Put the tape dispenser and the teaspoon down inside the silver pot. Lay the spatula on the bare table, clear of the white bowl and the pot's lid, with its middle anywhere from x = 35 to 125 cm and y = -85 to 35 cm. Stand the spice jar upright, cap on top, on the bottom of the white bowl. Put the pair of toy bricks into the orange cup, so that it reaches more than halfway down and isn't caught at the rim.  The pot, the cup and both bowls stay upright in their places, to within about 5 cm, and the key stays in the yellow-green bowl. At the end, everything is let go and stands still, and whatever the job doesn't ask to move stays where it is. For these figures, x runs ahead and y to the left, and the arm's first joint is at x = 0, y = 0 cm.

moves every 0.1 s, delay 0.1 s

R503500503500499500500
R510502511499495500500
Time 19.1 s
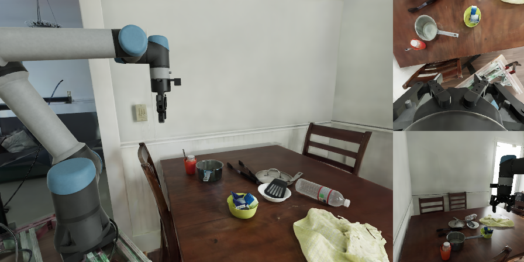C512 R466531438497600500508501400085

R521505526497490499500
R533511544495484498500
R542519566493478497500
R548530589491473496500
R547543612490468495500
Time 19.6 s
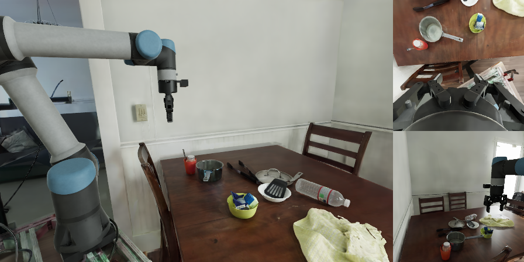C512 R475533449499600496522496403085

R534538593492474496500
R527550607492472496500
R516563618492471495500
R509553596494477496500
R499566608493474495500
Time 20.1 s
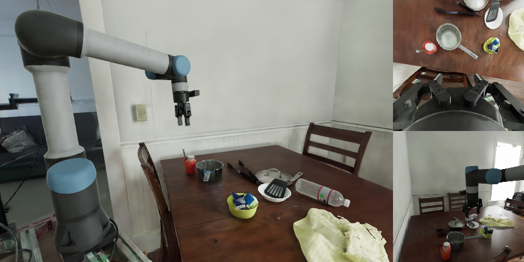C512 R485547481507599488549486414085

R488576613493473495500
R487563590494479496500
R478570593494478495500
R472571588495479495500
R469569580495480495500
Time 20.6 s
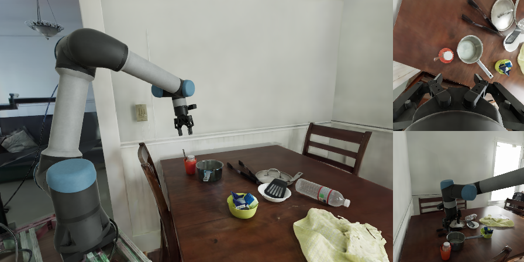C512 R482567510515598484567478429085

R472558564496484496500
R479541543497489498500
R486525525498494499500
R492514513499497500500
R495508506
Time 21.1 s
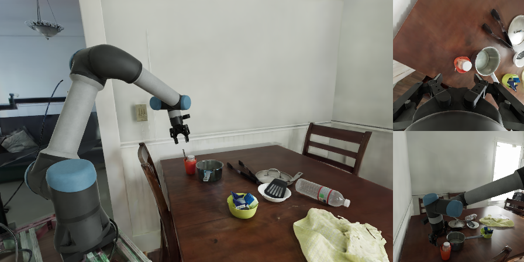C512 R476580526520597484575474439085

R497505503
R498503502
R498502501
hold
hold
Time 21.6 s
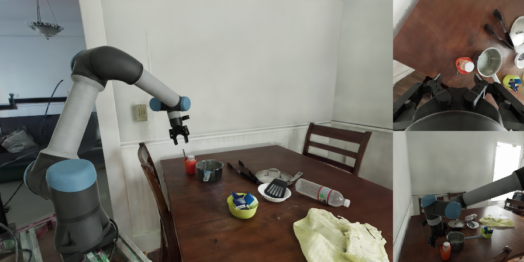C512 R475581527520597484575474439085

hold
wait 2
R502506498500500500460
R503512497500500500460
R504513497500500500460
R505518496
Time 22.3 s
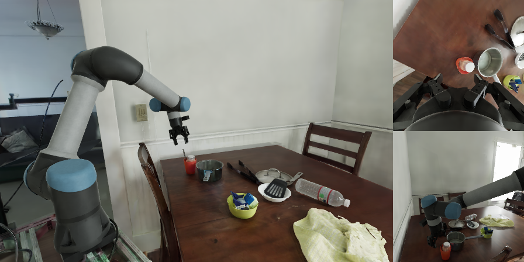C512 R475582527520597484575474440070

R505520495500500500465
R506523495500500500481
R506522494500500500490
R505519495500500500490
R504515495
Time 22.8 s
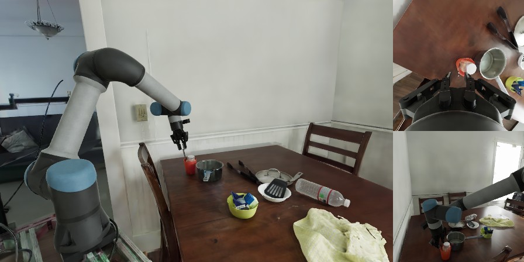C512 R476588526520597484576474440035

R504511496
R503508497
R503506497499500500465
R502504497499500500465
R502503497499500500465
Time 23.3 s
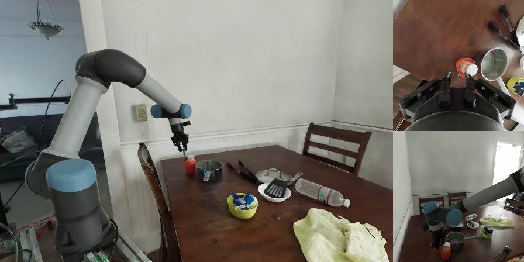C512 R477590526520597484576474440035

R502502497
R502502498500501500480
R502502498500501500495
R501502498
hold
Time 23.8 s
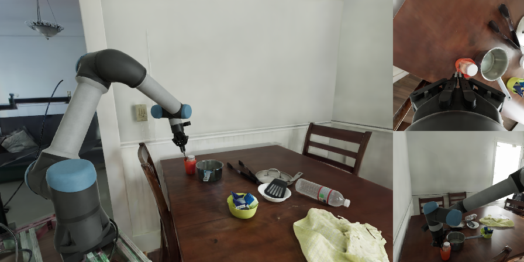C512 R477591525520597484576474440003

hold
hold
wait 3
R497475503
R495451504
R495435505
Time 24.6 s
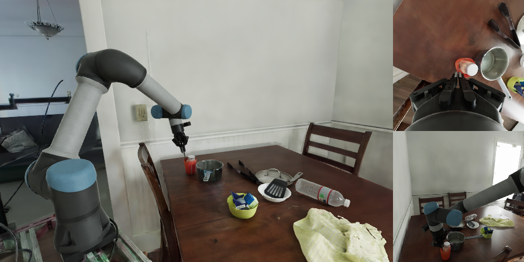C512 R477589525520597483575474439003

R495426505
R496423504
R496423504
R514426494495497506497
R531429485490495511497
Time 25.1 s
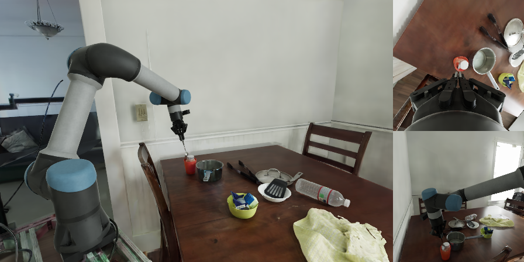C512 R477568526519597483575474439003

R530446485491495511497
R525462487493496509497
R515478492496497505497
R508488496498498503497
R504494499
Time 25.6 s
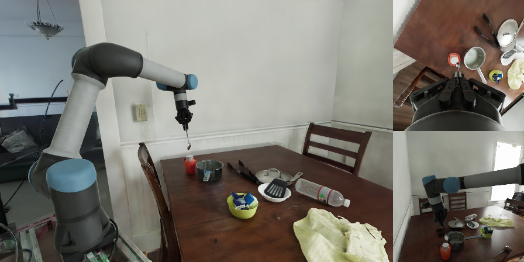C512 R484556522512596476580477444003

R502496500
R501498500
hold
hold
hold
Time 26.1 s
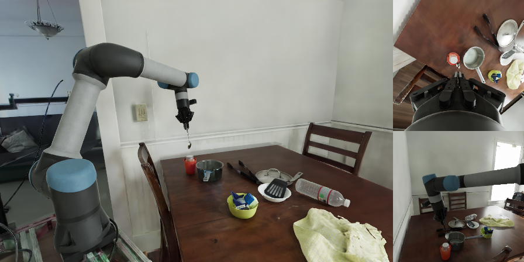C512 R484555522511596476581477445003

hold
R503503500499500501497
R513509498494498504497
R527517494489496509497
R543525487482493515497
R556533480477491521497
R563539472475490526497
R564541466474489529497
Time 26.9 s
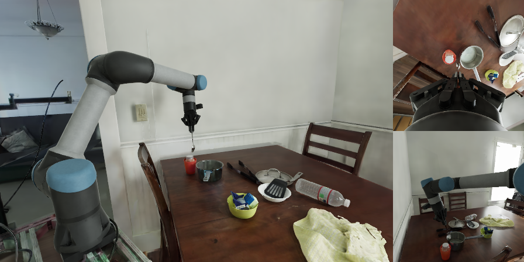C512 R495561519500592461587481454003

R560540462476490530497
R551535463480491528497
R538527469485494522497
R525518478490496515497
R514511487494498509497
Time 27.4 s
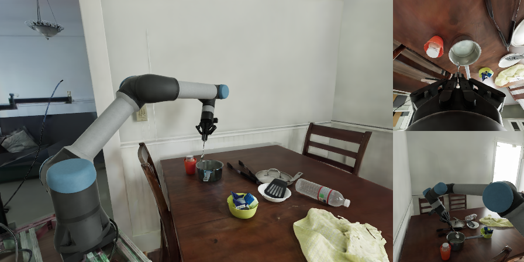C512 R511572508480579442593497464003

R507506493497499505497
R503503496
R502501498
hold
hold
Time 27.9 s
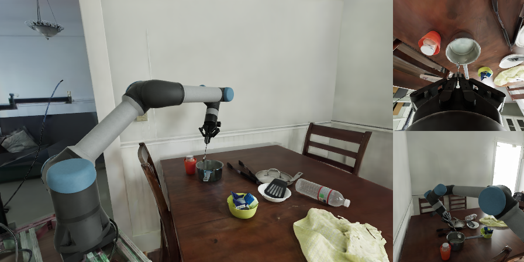C512 R513573507478577440594500465003

hold
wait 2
R500506500
R500512500
R500518500
R499522500
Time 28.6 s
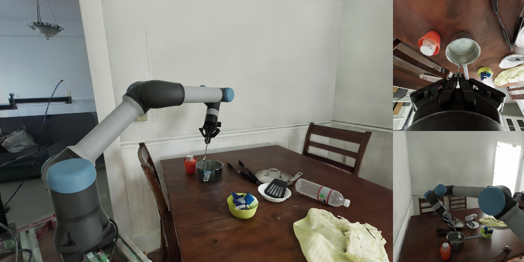C512 R513574507478577440594500465003

R499525500
R499526500
R499526500
R499522499
R499522499
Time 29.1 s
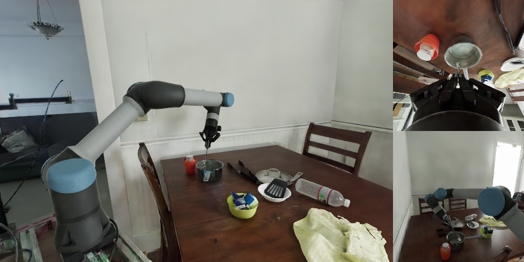C512 R513581507478577440594500465003

R499523499
R499524499
R499525500
R499526500
R499527500
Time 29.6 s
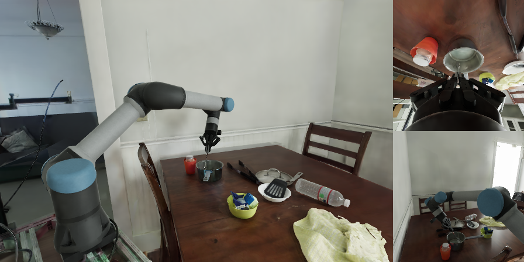C512 R513588507478577440594500465003

R499527499
R499523499
R499518499
R499514499
R499510499
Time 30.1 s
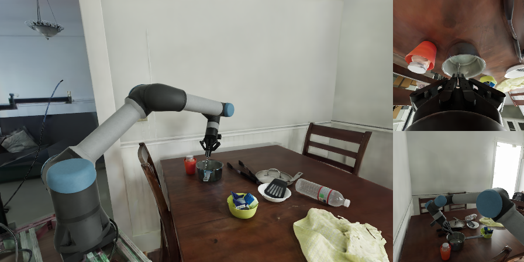C512 R513594507478577440594500465003

R499507499
R499505499500500500525
R499504499500500500525
R499502499500500500525
R500501500500500500525
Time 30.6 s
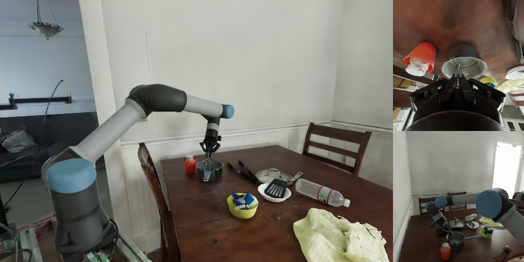C512 R513596507478577440594500465015

R500500500500500500513
hold
hold
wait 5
R502485505
R504471510
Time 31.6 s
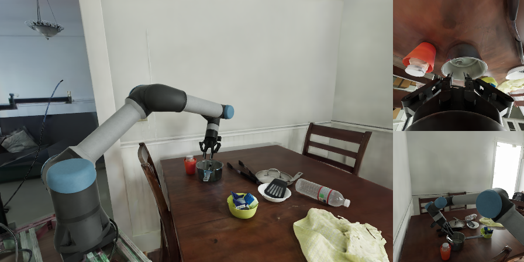C512 R513596507477577440594500465028

R520458501505504496517
R536450491511509492517
R533460488511508493517
R527470489509507494517
R516482493505504496500
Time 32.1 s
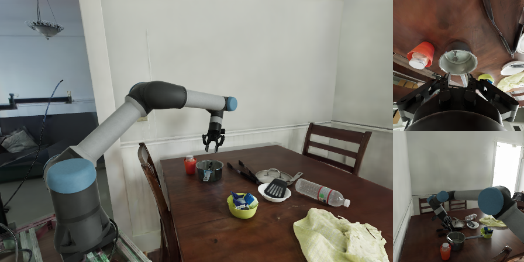C512 R520584505478582446592498460045

R508490496503502498500
R503495499
R501497500
R500498500
hold
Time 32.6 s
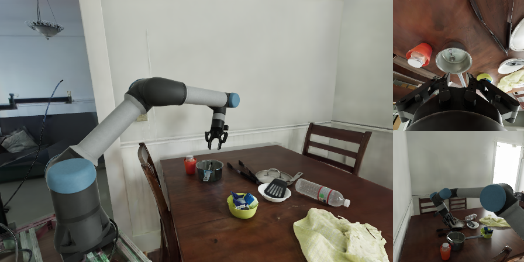C512 R522582505479583449591498458045

hold
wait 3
R509504498501501499500
R533512492506506498500
R570523481513511495500
R611535465520518491500
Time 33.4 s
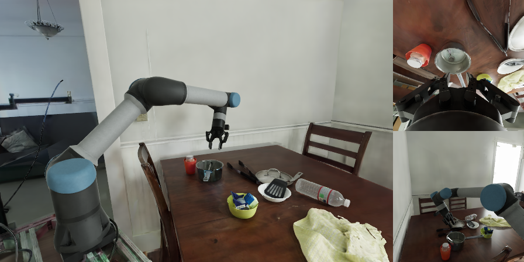C512 R526583503479585452590498456045

R599531468518515492500
R625536451522519488500
R595527460516514491500
R618531441520517488500
R590524452515513490500
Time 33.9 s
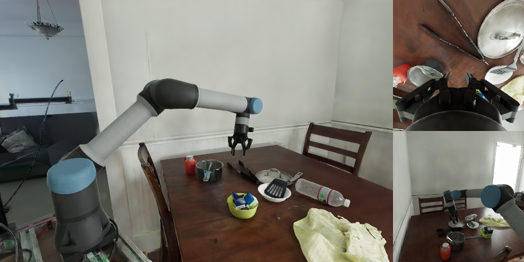C512 R559591492482595474581500441045

R610525434518515487500
R584520447513511490500
R596520432515513487500
R594518427514512486500
R583515433512511487500
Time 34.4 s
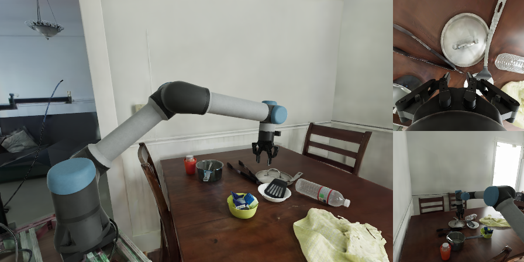C512 R588597474492599492572500430045

R560512449508508491500
R537509467505505494500
R519507482502503497500
R509505491
R504505496
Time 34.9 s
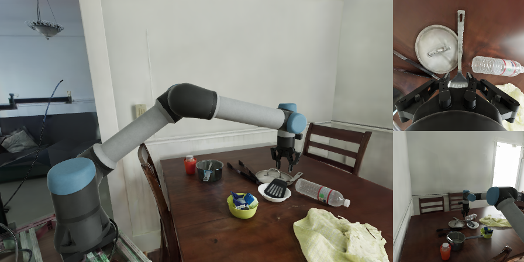C512 R602598462500600500567500426045

R502505498
R501505499
R500504499
R500502500
hold
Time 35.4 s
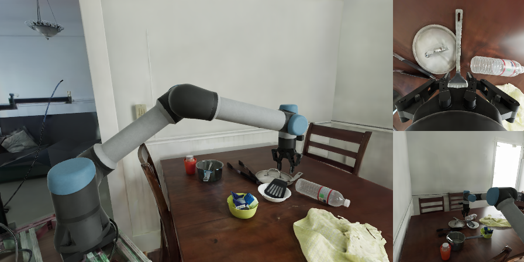C512 R603600461500600500566500425045

hold
hold
R500498501
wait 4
R502504502
R503510504501501500500
R504513505
R503518505
R502521504
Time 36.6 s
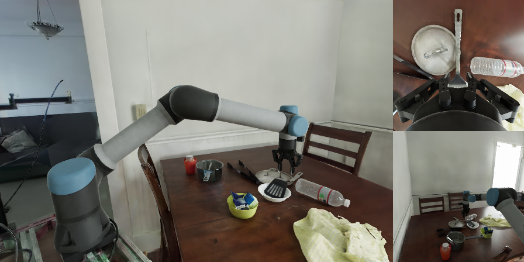C512 R604602461500600500566500425045

R501524503
R500526503
R499527502
R499529502
R498529502
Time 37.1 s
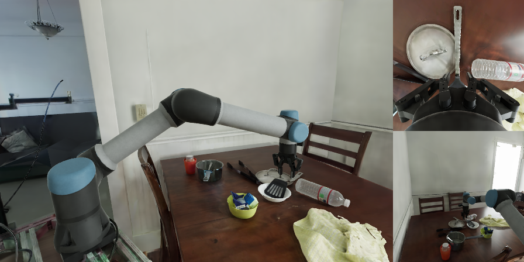C512 R605608462501600500566500424045

R498525502
R497521501
R497516501
R497512501
R497509501500500501460
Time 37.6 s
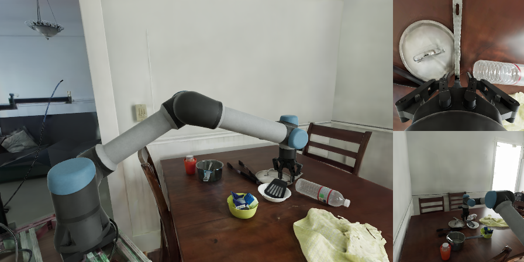C512 R605613462501600500566500424045

R497507501500500501460
R497506501500500501460
R498505501
R498504501500500501470
R499502501500500500485
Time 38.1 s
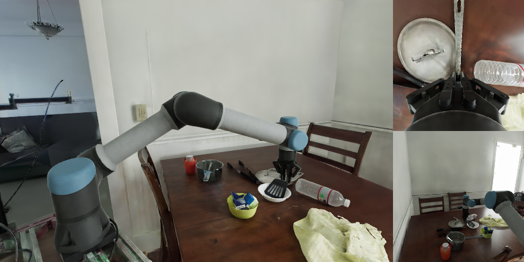C512 R604614462500600500565500424013

R499502501500500500487
R499502501500500500488
R499502501499500501488
R499502500
R499502500
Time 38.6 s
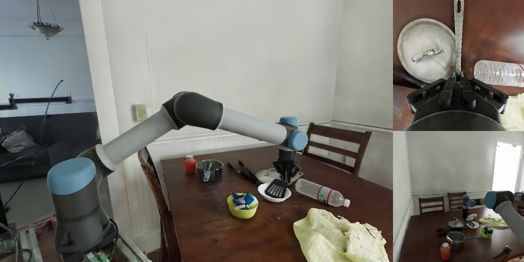C512 R605614462500600500565500424012

R499502500
R498502500
R498487500
R498472500
R499457500
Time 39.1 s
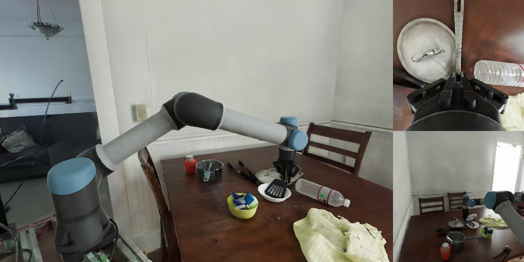C512 R604614462499600500565500424012

R500444500
R490436516
R478433531
R467431545
R472445539
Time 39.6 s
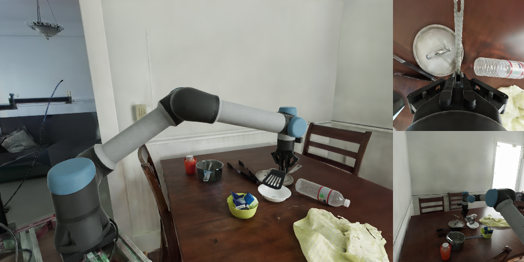C512 R600599467498600499565501424012

R467446543
R464445546
R459441552
R467452542
R465449545
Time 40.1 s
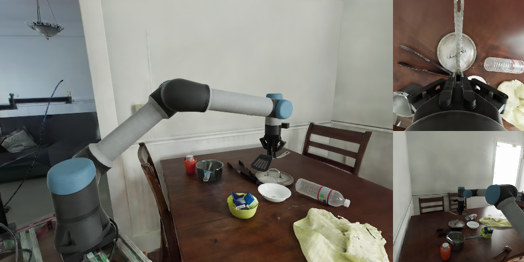C512 R590585481498600499565500424012

R463446547
R459440553
R467450542
R465447545501501498490
R475459532
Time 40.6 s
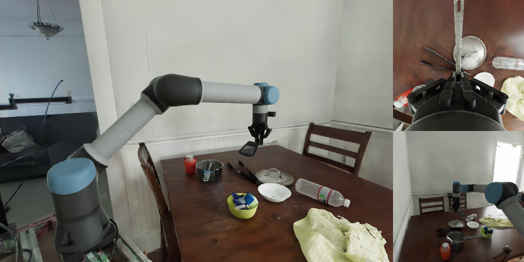C512 R579572495498600499565500424012

R483468523
R491477513
R496483507
R499486503
R500488501
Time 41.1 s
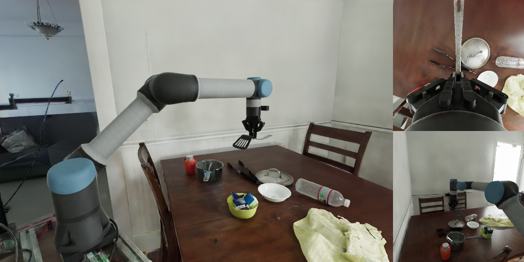C512 R575567500499600499565500424012

R500490501
R501493500
R501496500
hold
hold
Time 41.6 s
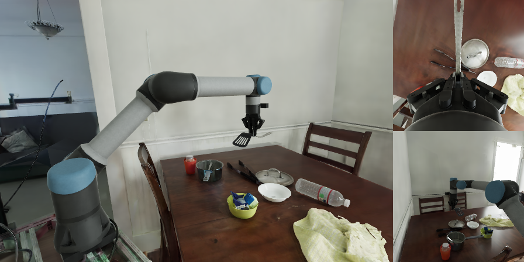C512 R575564500500600500565500424012

R500502499
R500502499
R500502499
R500502499
R500502499
R500502499
R500502499
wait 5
R491513519
R466544565
R426586622
R429581614
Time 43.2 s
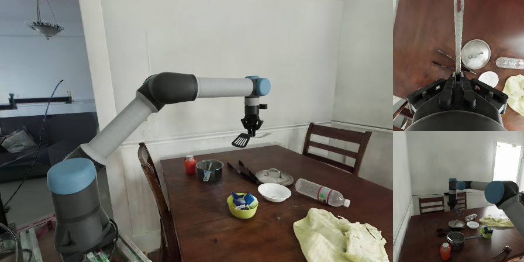C512 R571569508500600500565500424012

R441565590
R414583608
R431565582
R403584601
R422566577
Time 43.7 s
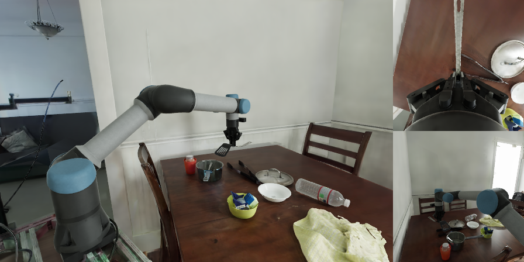C512 R549592540500600500565500424012

R424562569500501501490
R445544547
R463530530
R477519517
R487511509
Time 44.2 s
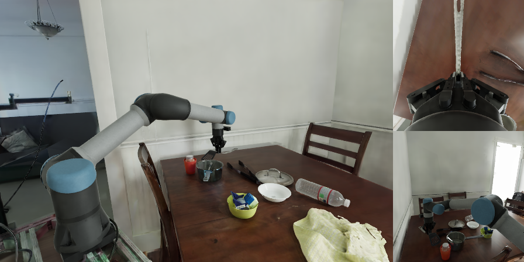C512 R532606556500600500564500423012

R493506504
R498502501
hold
R503498497
R504497497
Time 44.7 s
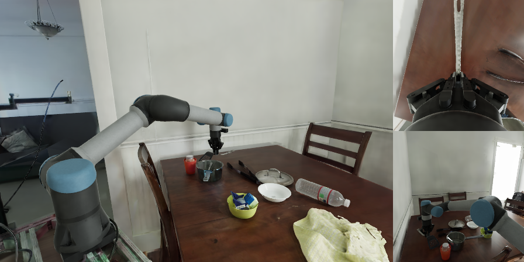C512 R529608558499600500564500423012

R504497497
R503497498
R503497498
R502497499
R502497500
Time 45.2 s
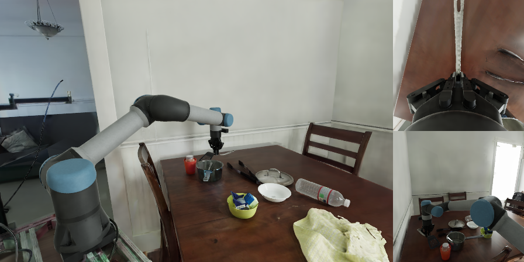C512 R530608557499600500564500423012

R501497500
R501497501
R500498501
hold
hold
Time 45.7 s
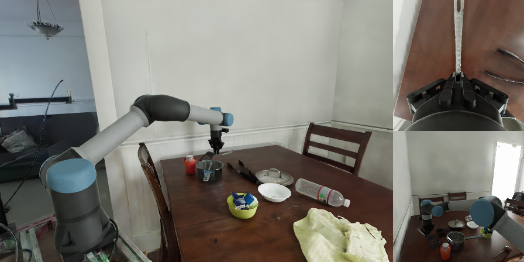C512 R530608557499600500564500423012

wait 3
R500506501
R500512501
R500518500
R499524500
R498524499
R498522499
R498520498
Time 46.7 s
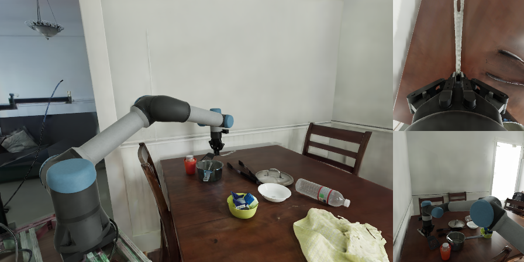C512 R531611558500600501564501423012

R498517498
R497514498
R497512498499500501524
R497511498499500501524
R497510498499500501524
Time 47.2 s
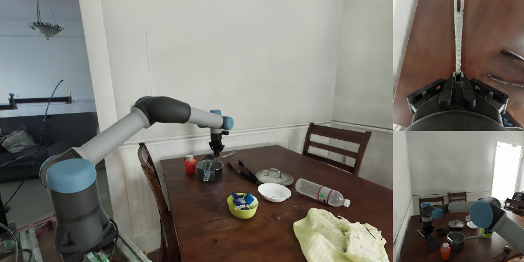C512 R531613558500600501564501423012

R497510498499500501524
R498509498499500500515
R498507499
R499504499
hold
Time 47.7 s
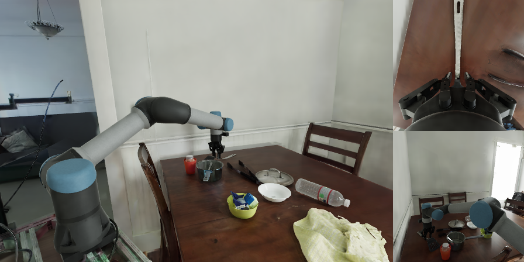C512 R530615557500600500564500423036

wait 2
R500498501
R500498501
R500475501
R500453501
R486439488500500500532
R472432475500500500532
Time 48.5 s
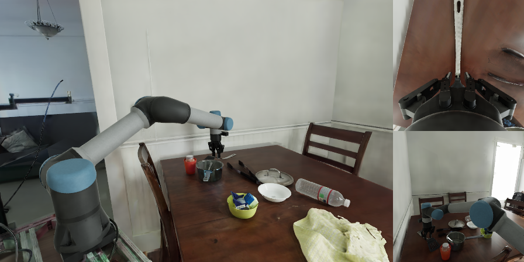C512 R530610557500600500564500423036

R473445476500500500532
R478462480500500500531
R487477488500500500517
R494486494
R497491497
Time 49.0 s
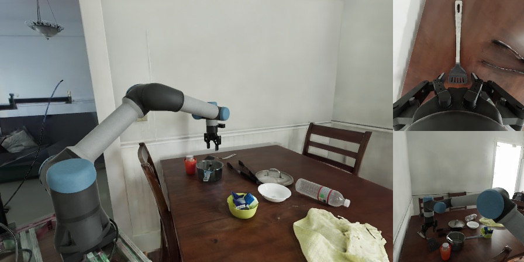C512 R523598551500600499564500423068

R499494499
R500495499
R500497500
hold
hold
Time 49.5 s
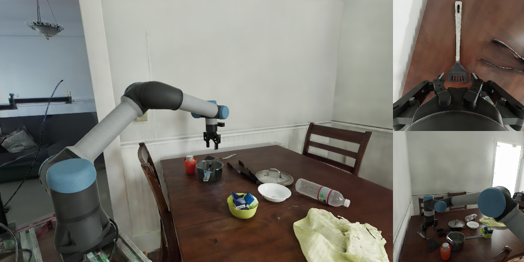C512 R523596551500600500564500423068

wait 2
R498500498
R492497493
R482494485
R469489475
R457486464
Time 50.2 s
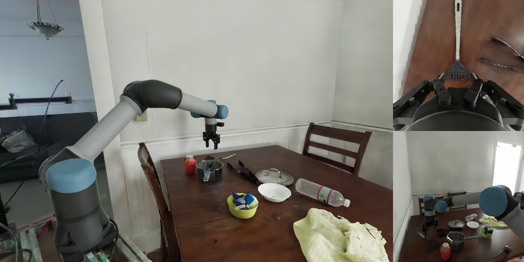C512 R520596548500600499564500423068

R445485454
R436485445
R431487439
R429490436
R432493438
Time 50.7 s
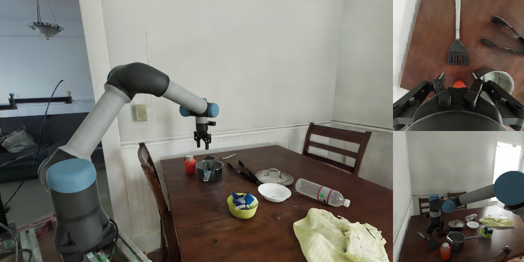C512 R503591533500600499564500423068

R441496444
R454498457
R470499471
R482500483
R491500491
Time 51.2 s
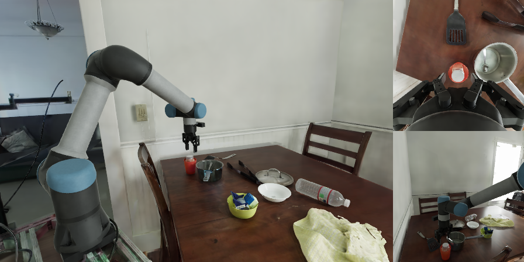C512 R488590520500600499564500423068

R496500496
R498500499
hold
hold
R502500502
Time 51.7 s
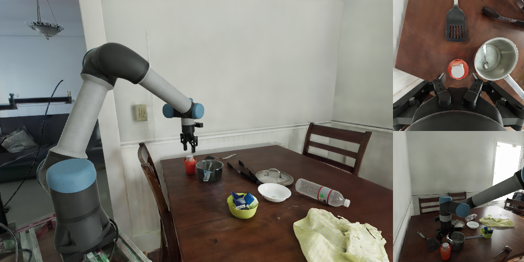C512 R487590519500600500564500423068

R502500501
R502500501
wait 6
R500507500
R500512500
R500518500
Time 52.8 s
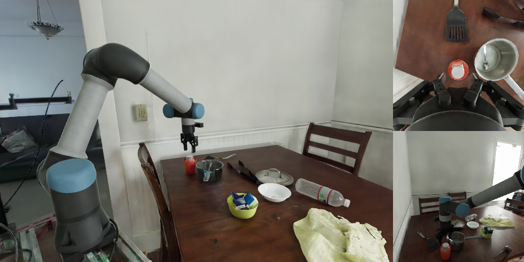C512 R487590519500600499564500423068

R499522500
R499524500
R499521500
R499517500
R499514500
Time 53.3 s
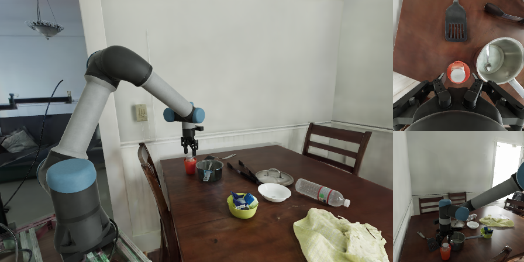C512 R487596519500600500564500423068

R498510499
R498507499
R498505499500500500460
R498504499500500500460
R498503499500500500460
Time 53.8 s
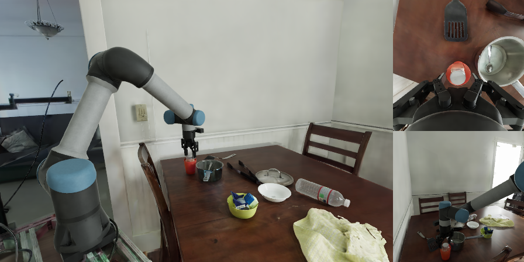C512 R487598519500600500564500423068

R498502499
R499501500500500500460
R499501500500500500460
R499500500500500500460
R499500500500500500460
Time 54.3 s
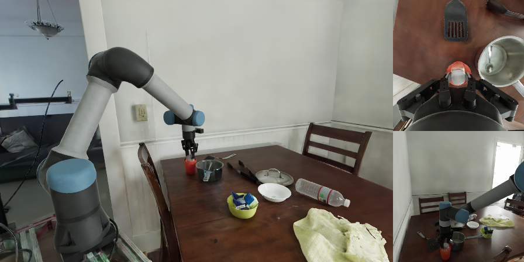C512 R487599519500600500564500423041

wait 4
R499476500
R499452500
R499429500
R500412501
R500426501
R515431489501508500490
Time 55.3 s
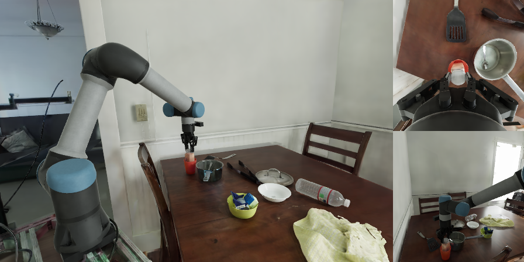C512 R487584519500600499564500423041

R530437477501516500490
R530452478501515499490
R525465482501512499490
R516477489501507499490
R509485495501504499490
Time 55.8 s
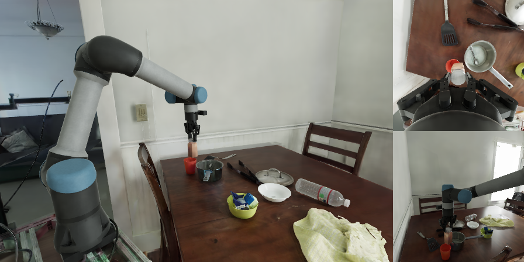C512 R493570514499600499554500416041

R505490498
R504492499
R503493500
R502495500
R501497500
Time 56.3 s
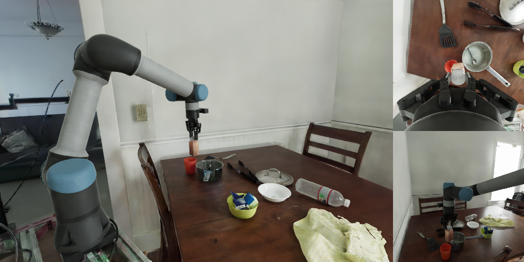C512 R494568513500600500553500415041

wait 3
R499502500
R499502500
R499502500
R499502500
R499502500
R499502500
R499502500
hold
hold
R511503497499502501490
R542506486499507501490
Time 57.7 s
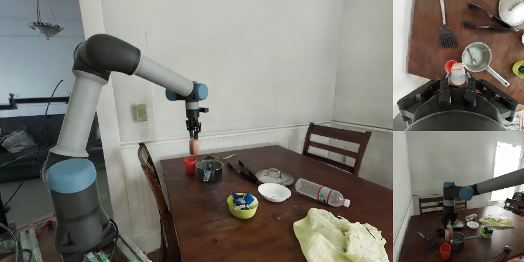C512 R495568513500600500553500415041

R588512466500514500490
R637518438500522500490
R621515443500519500490
R593511454500514500490
R612515432500518500490
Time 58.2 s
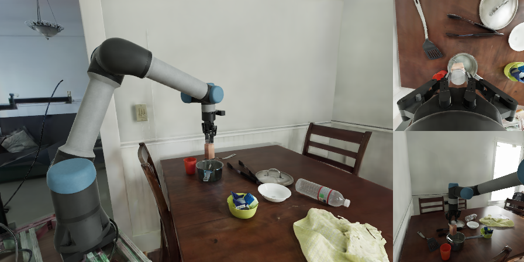C512 R522572501500600500539500408041

R586512446500514500490
R620519411500521500490
R595515426500517500490
R616521395500521500490
R588516416500517499490
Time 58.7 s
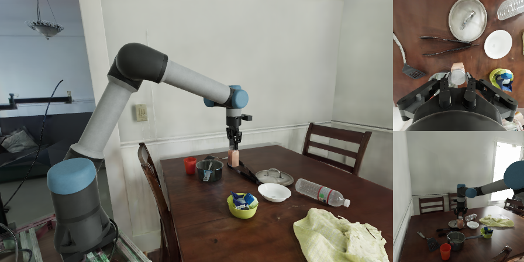C512 R552577480499600500522500403041

R598520394500519499490
R572515418500515499490
R573516409500516500490
R560514421500513500490
R544510440500510500490
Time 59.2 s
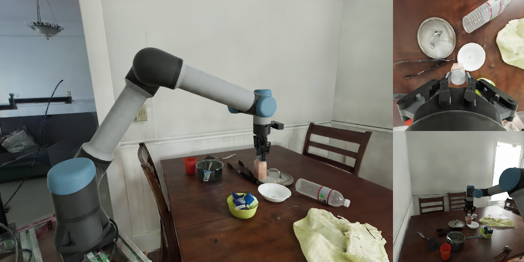C512 R576583453500600500505500400041

R529506460500506500490
R516502477500504500490
R509500488
R505499493
R503499496
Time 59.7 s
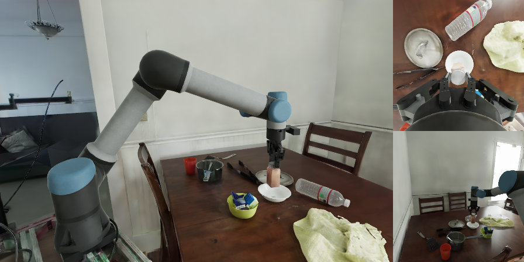C512 R582585444499600500500500400041

R502499497
R502499498
hold
hold
hold
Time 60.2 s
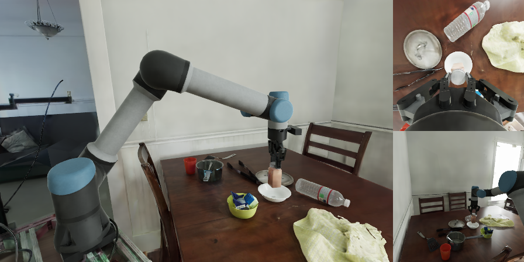C512 R583584443499600500499500400041

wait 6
R499506501
R499512501
R499518501
R498522500
R498521500
R498522500
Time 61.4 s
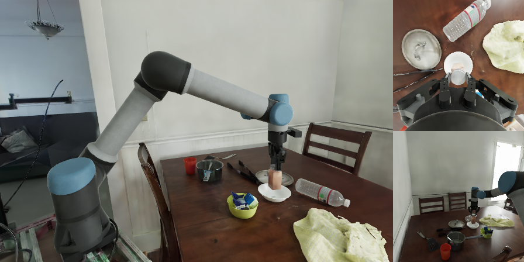C512 R583588443500600500499500400041

R498523500
R498524500
R498525500
R499522500
R499518500
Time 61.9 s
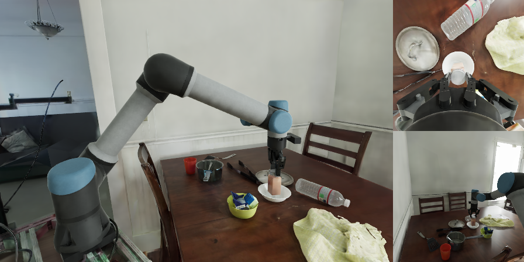C512 R583595443500600500499500400041

R499514500
R499510500
R499507500
R499505500500499500519
R499503500500499500519
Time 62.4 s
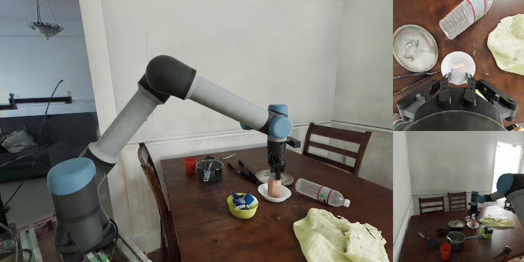C512 R583598443500600500499500400041

R499502500500499500519
R499501500500500500519
R499501500500500500514
hold
hold
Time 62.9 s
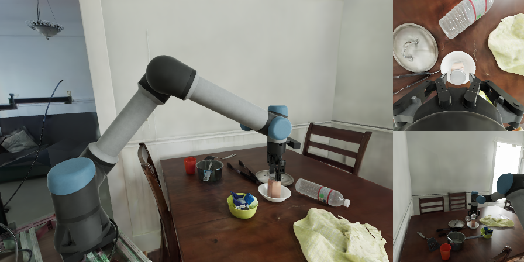C512 R583599443500600500500500400060

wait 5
R500481500
R500464500
R485450490500502495488
R470441479500505490488
R471452480500505490488
R477466483500504492490
R486480489500503495500
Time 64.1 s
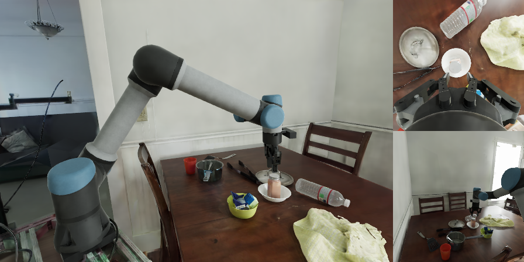C512 R577585440506600500497500400047

R493489493500501497500
R497494495
R499496497
R500497497
R501498498
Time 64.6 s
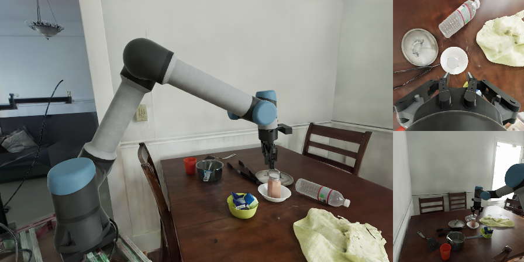C512 R575583438508600499496500400047

hold
hold
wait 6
R500502501
R500502501
hold
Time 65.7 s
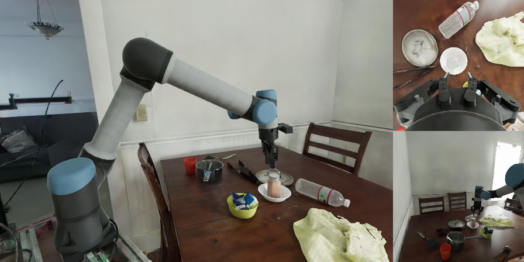C512 R575582438508600499496500400047

hold
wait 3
R497502498
R489507491500501498500
R477516481500502496500
R462523470500503494500
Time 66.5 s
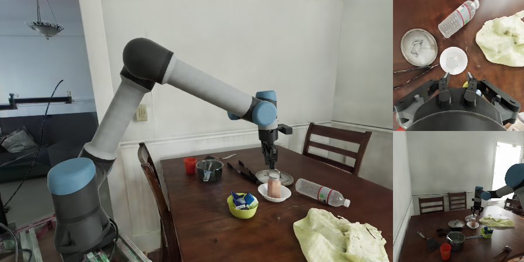C512 R574584437509600499496500400047

R448529460500504492500
R436532455499505491500
R430531454499505491500
R433527459499504492500
R444520467499503494500
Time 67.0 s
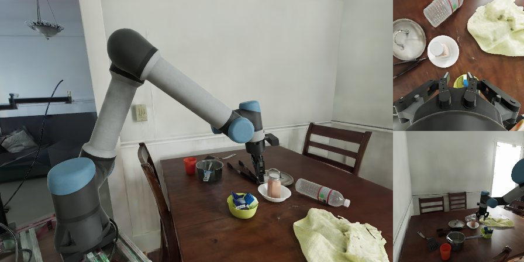C512 R557593426517599498491500400047

R461513477500502496500
R476507486500501497500
R487503491
R494500495
R497499496
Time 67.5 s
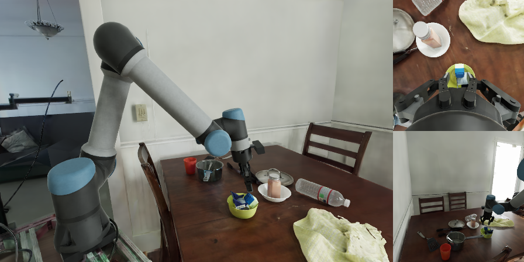C512 R548597421520598498490500401047

R499499497
R499499498
hold
hold
hold
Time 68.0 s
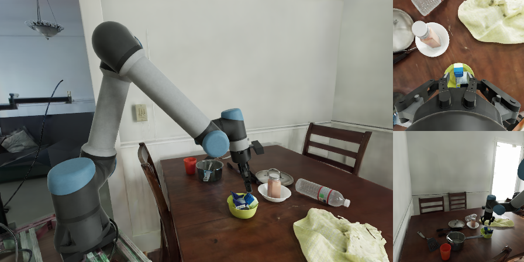C512 R547596420521598498490500401047

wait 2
R502506500
R503512500500498500500
R504517499500496500500
R504522499500495500500
R504524499500495501500
R504525499500495501500
R503521499500496501500
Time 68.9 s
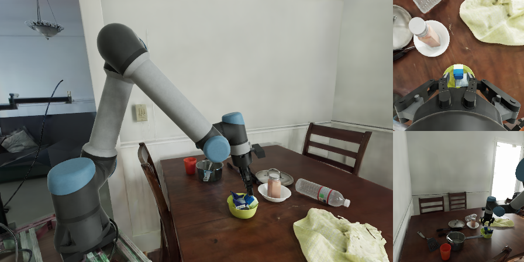C512 R548601420521598499494500400047

R502517499
R501512499
R501509499
R500506500500500500460
R500505500500500500460
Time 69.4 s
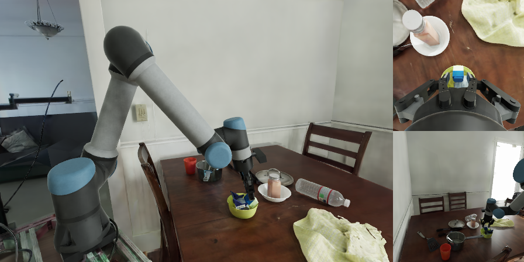C512 R549605419521598499496500400047

R499504500500500500460
R499504500
R499503500500500501468
R499503500500500501470
R499503500500500501470
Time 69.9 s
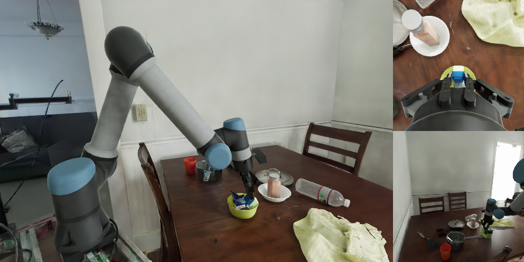C512 R549605419521598499496500400029

R499502500500500501470
R499502500
R499502500
R499502500
R499502500
R499482500
R499462500
R489449516499492503490
R479440533498485504490
R470437548498477505490
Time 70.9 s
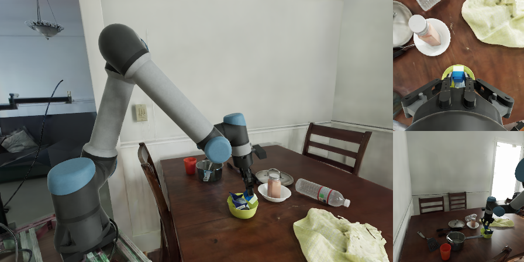C512 R548598421519598500499500400029

R474451543498480504490
R470451549498477505490
R478464536498483503490
R485474526499488502490
R491483516499493501490
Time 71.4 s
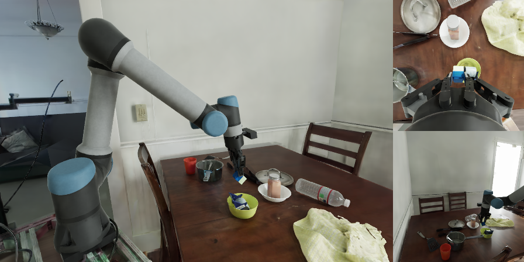C512 R540584433514599501520498402029

R496490509500496500490
R499493506
R500495504
R501496503
R501497502
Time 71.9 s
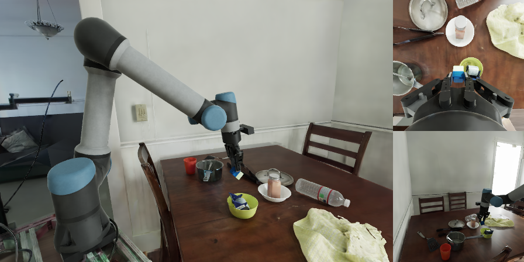C512 R539582436514599501523498403029

hold
hold
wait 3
R497501509500499501490
R490502537500494502490
R477504577499487504490
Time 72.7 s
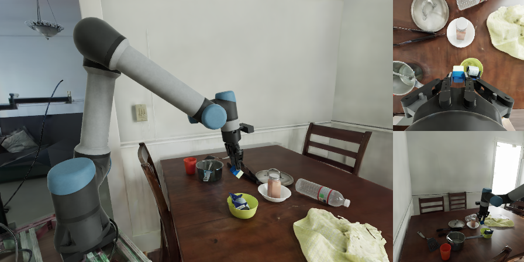C512 R539581437514599502524498403029

R457507621499479506490
R460507607499481505490
R439509632498477506490
R450508600499482505490
R427509621498478506490
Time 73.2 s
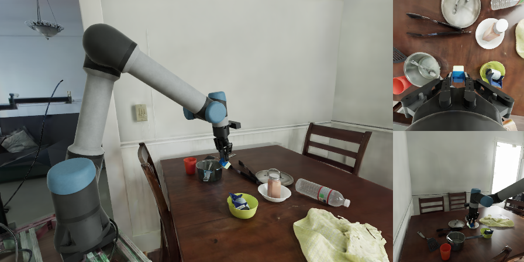C512 R527583470509600503543499410029

R441508592498483505490
R418510609497479506490
R435508582497484504490
R417510592497481505490
R412510588497481504490
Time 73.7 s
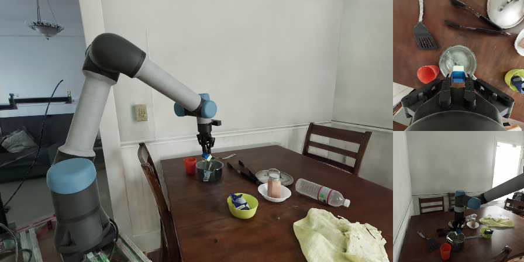C512 R507584500503600502560500420029

R419509576497483504490
R439508554498488503490
R461506533498493502490
R479505517499496501490
R489504508
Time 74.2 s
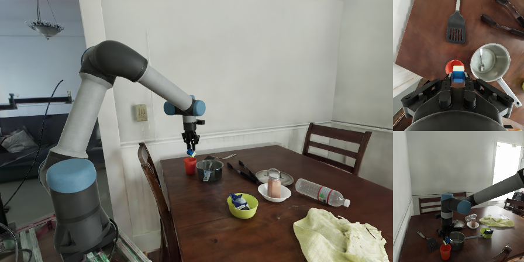C512 R488586518500600500570500429029

R495503503
R497503501
R499502500
hold
hold
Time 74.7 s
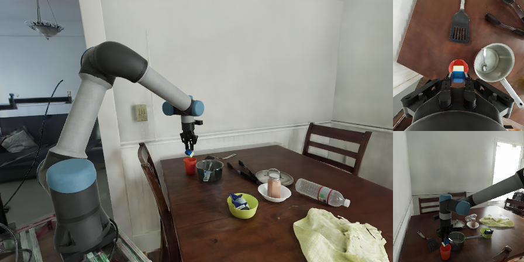C512 R487587519500600500571500429029

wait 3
R501506499
R501512499
R501518500
R501522499
R500524499
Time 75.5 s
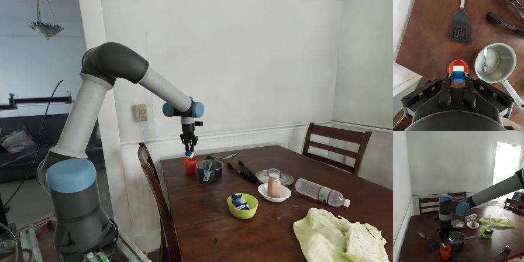C512 R487589519500600500571500429029

R500523499
R500523499
R500524498
R500525498
R500526498
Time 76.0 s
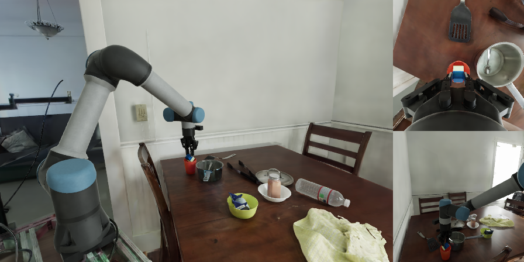C512 R487596519500600500571500429029

R500526498
R500523498
R500519498
R500515498
R500511498
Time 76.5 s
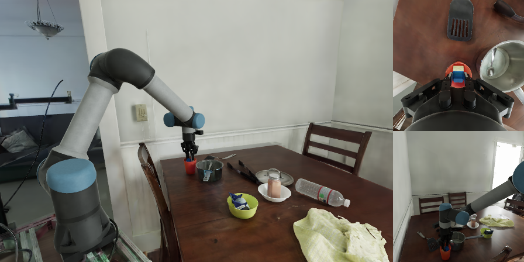C512 R487602519500600500571500429029

R500508498
R500505498500500500514
R500504498500500500506
R500503498500500500506
R500502499500500500506
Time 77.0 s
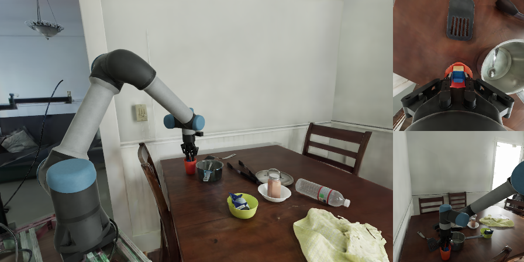C512 R487604519500600500571500429034

hold
hold
hold
hold
hold
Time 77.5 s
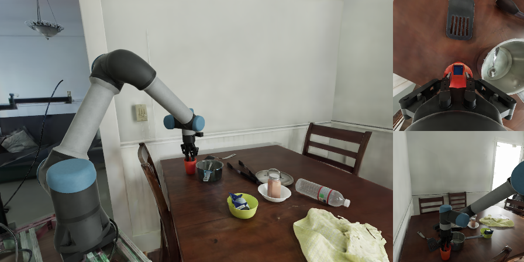C512 R487604519500600500571500429035

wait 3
R500482500
R500464500
R508450483500508500540
R517441466500516500540
R517452467500516500540
R513465473500513500540
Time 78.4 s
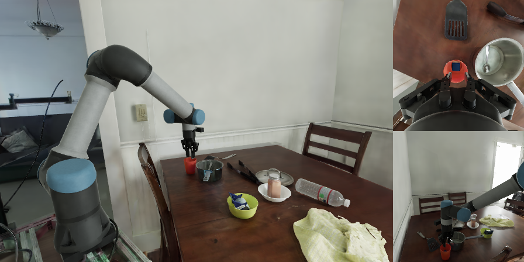C512 R489593514500600500565500424050

R508479483500508500527
R503488491500504500512
R501493496
R500496498
R500497499
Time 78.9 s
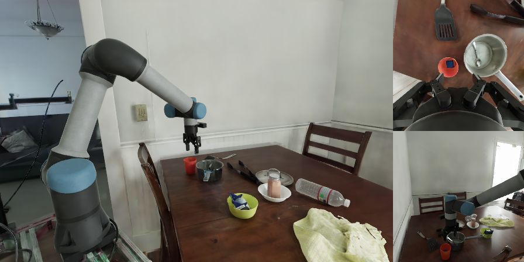C512 R491588510500600500560500420078

hold
hold
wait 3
R506502494500501500500
R524504476500505500500
R549507449500510500500
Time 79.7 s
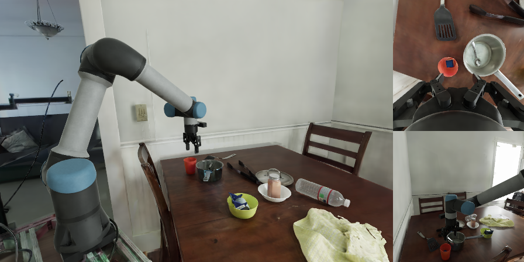C512 R492588509500600500560500420078

R574509415500516500500
R565508424500515499500
R576510398500519499500
R580511373500523499500
R564509393500519500500
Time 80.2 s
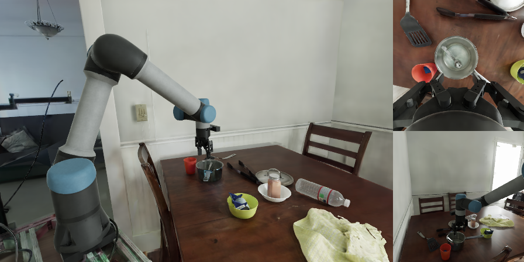C512 R512591485500600499546500411078

R564511371500522500500
R544508403501516500500
R543510383501519500500
R537511371501521500500
R528509395500517500500
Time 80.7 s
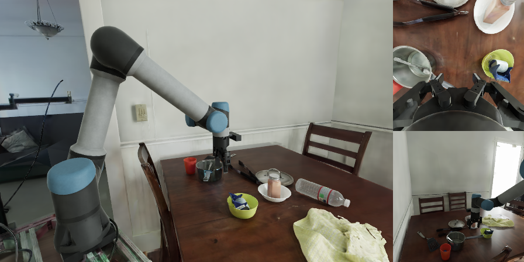C512 R528594450499600500526500404078

R522509391500518499500
R514508402500517499500
R509507419500514499500
R505505442500510500500
R503503465500506500500
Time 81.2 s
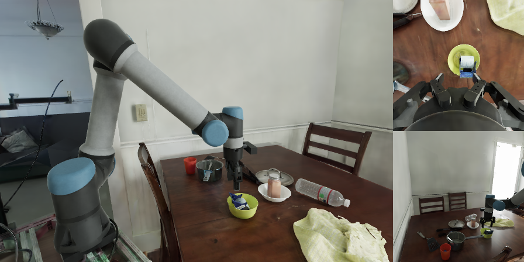C512 R533597420500600500509500400078

R502501482
R501500491
R501500496
R501500498
hold
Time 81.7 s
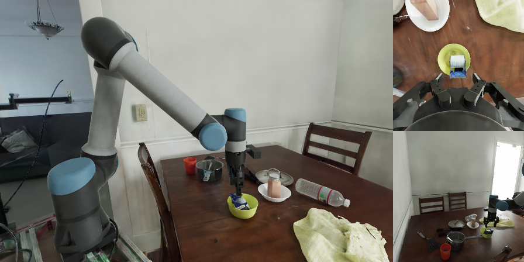C512 R534597415500600500506500400078

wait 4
R500506501
R500512501500498500500
R499518501
R499522502500497500500
R499525502500496500500
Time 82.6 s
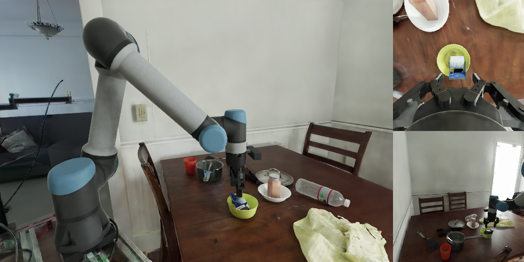C512 R534599415500600500508500400078

R499526502500496500500
R499526502500496501500
R498522502500497501500
R498518502
R498513502
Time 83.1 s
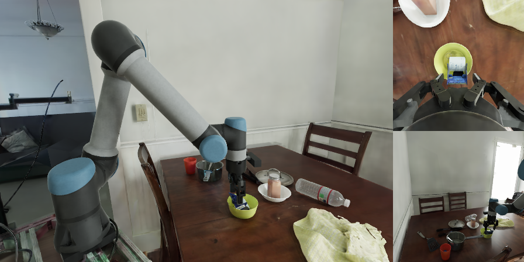C512 R534606415500600500511500401078

R498509502
R498506502500499500460
R498504502500499500460
R499503502500500500460
R499502502
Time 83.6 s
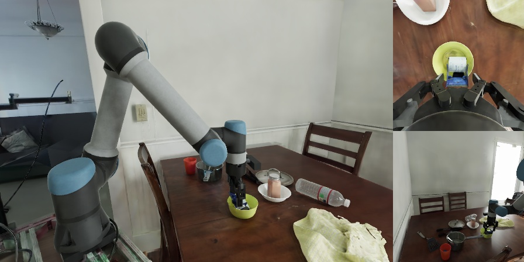C512 R534608415500600500512500401062

R500501501500500500460
R500500501500500500460
R500500500500500500460
R499500500500500501460
hold
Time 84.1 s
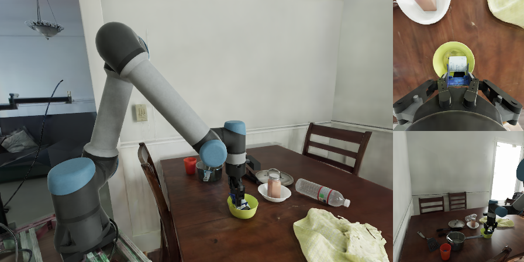C512 R534609416500600500512500401052

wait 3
R500475500
R501451500
R497437518500506500490
R494431537500511499490
R490431555500516499490
R491447548500514499490
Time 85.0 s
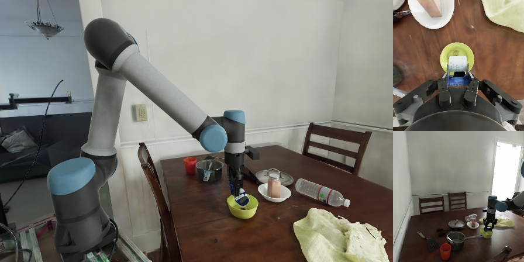C512 R532595421499600500507500400052

R490448554500516499490
R493462539500512499490
R495472528500508499490
R498482516500505499490
R500488508
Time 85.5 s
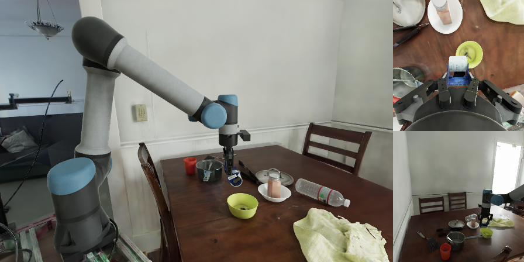C512 R529584434499600500494500400052

R501492503
R502493501
R502494500
R502496500
R501498500
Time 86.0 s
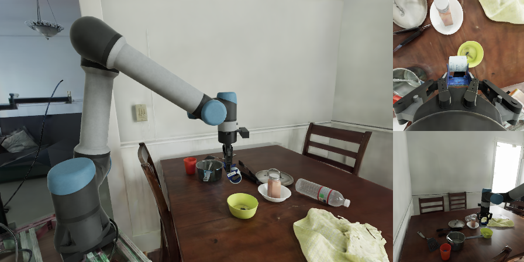C512 R530582435500600500493500400052

hold
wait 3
R500501504
R500501517500502500490
R500501537500505500490
R499501560500508500490
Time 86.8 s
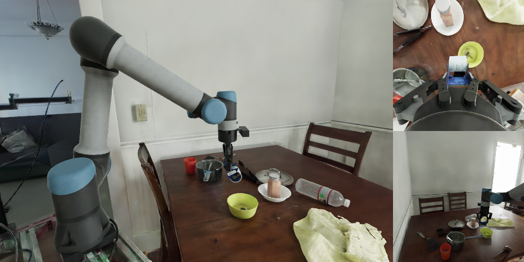C512 R530582437500600500492500400052

R495501583500511501490
R489502602500513501490
R482504615500515501490
R474505622500515501490
R467506621500515500490
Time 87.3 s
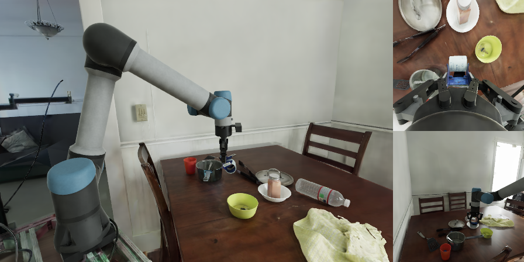C512 R528582464500600500479500402052

R463507613500514500490
R463507597500512500490
R469506573500509501490
R478505548500506501490
R487504527500504501490
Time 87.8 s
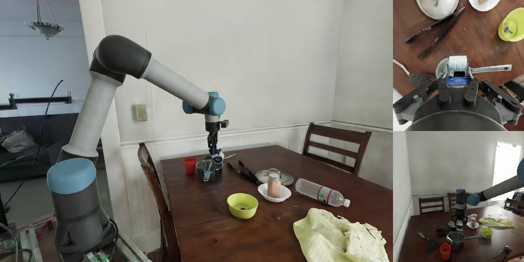C512 R519583492500600500468500405052

R493504514
R496503507
R498503503
R499503502
R499503501
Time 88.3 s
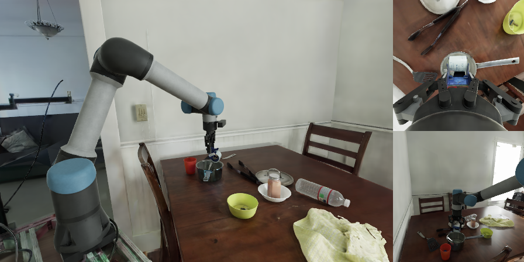C512 R517583497500600500466500406052

hold
hold
hold
hold
hold
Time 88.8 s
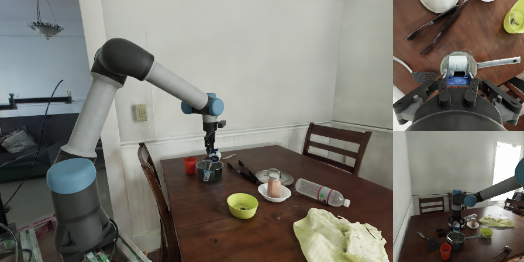C512 R517584498500600500465500406052

hold
R498505500
R496510500
R494513500
R494518500
R496521500
R497523499
R498525499
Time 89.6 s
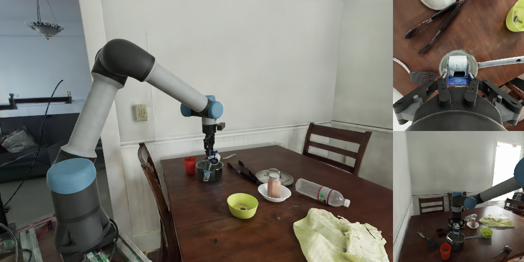C512 R516588498500600500466500406052

R498526499
R498526499
R499523499
R499523499
R499524499
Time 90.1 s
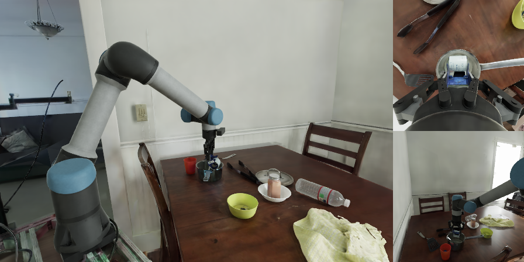C512 R515595498500600500466500406052

R499525499
R499526499
R499526499
R499526499
R499523499
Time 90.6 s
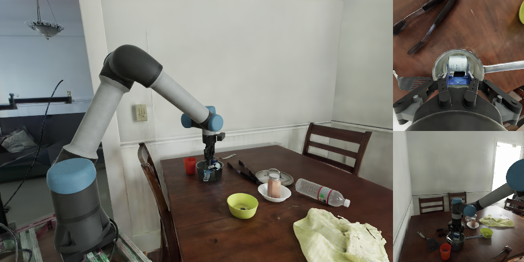C512 R515601498500600500466500406052

R499519499
R499515499
R499511499
R499508499
R499505499500500500514
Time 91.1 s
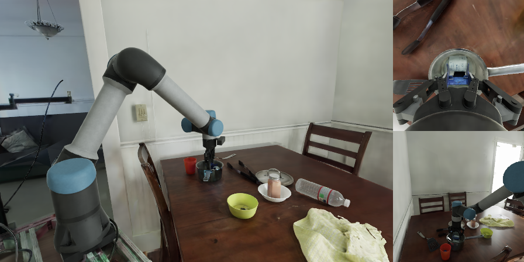C512 R515607498500600500466500406052

R498503499500500500513
R498502499500500500513
R499502499500500500513
R499501500500500500510
hold
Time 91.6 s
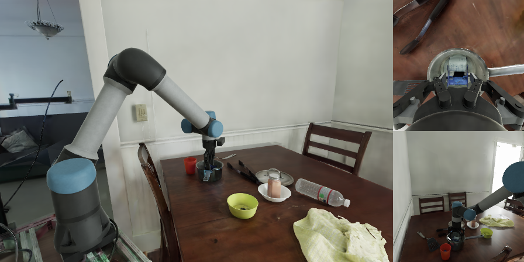C512 R515607497500600500466500406065

hold
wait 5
R500476500
R500452500
R492433491500500500520
R485420482500500500520
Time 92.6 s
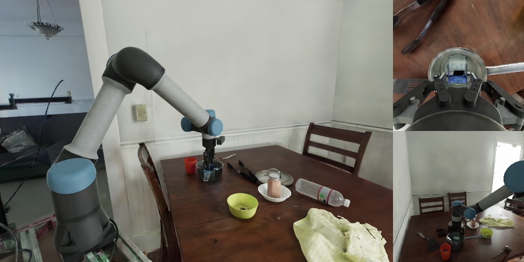C512 R515602497499600500466500406065

R477415473500500499520
R481433476500500499519
R477434471500500499505
R484453478
R489467484
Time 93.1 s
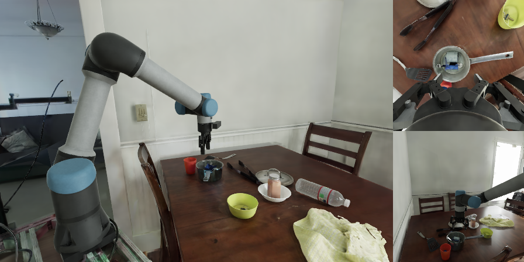C512 R508580491500600500466500406084

R494480489
R498489493
R500494495
R501496497
R501497497
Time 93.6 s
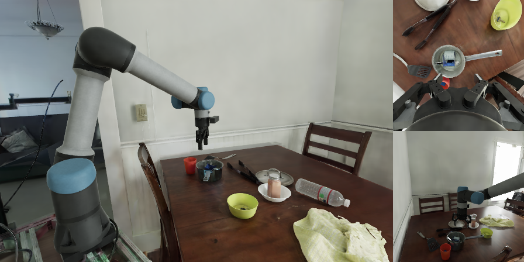C512 R507576489500600500466500406084

R501499498
hold
hold
hold
hold
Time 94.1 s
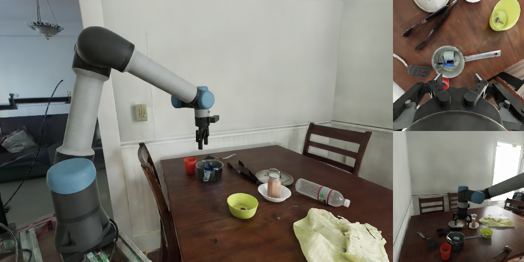C512 R507575488500600500466500406084

hold
hold
hold
hold
hold
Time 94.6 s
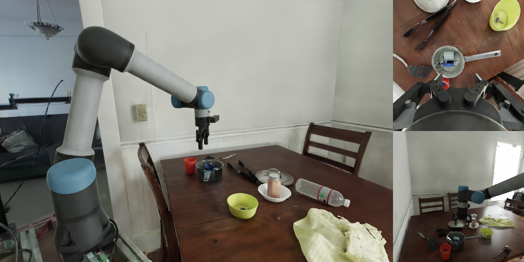C512 R507575488500600500466500406084

hold
hold
hold
hold
hold
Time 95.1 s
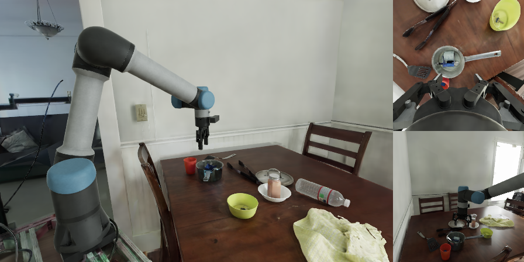C512 R507576488500600500466500406084

done
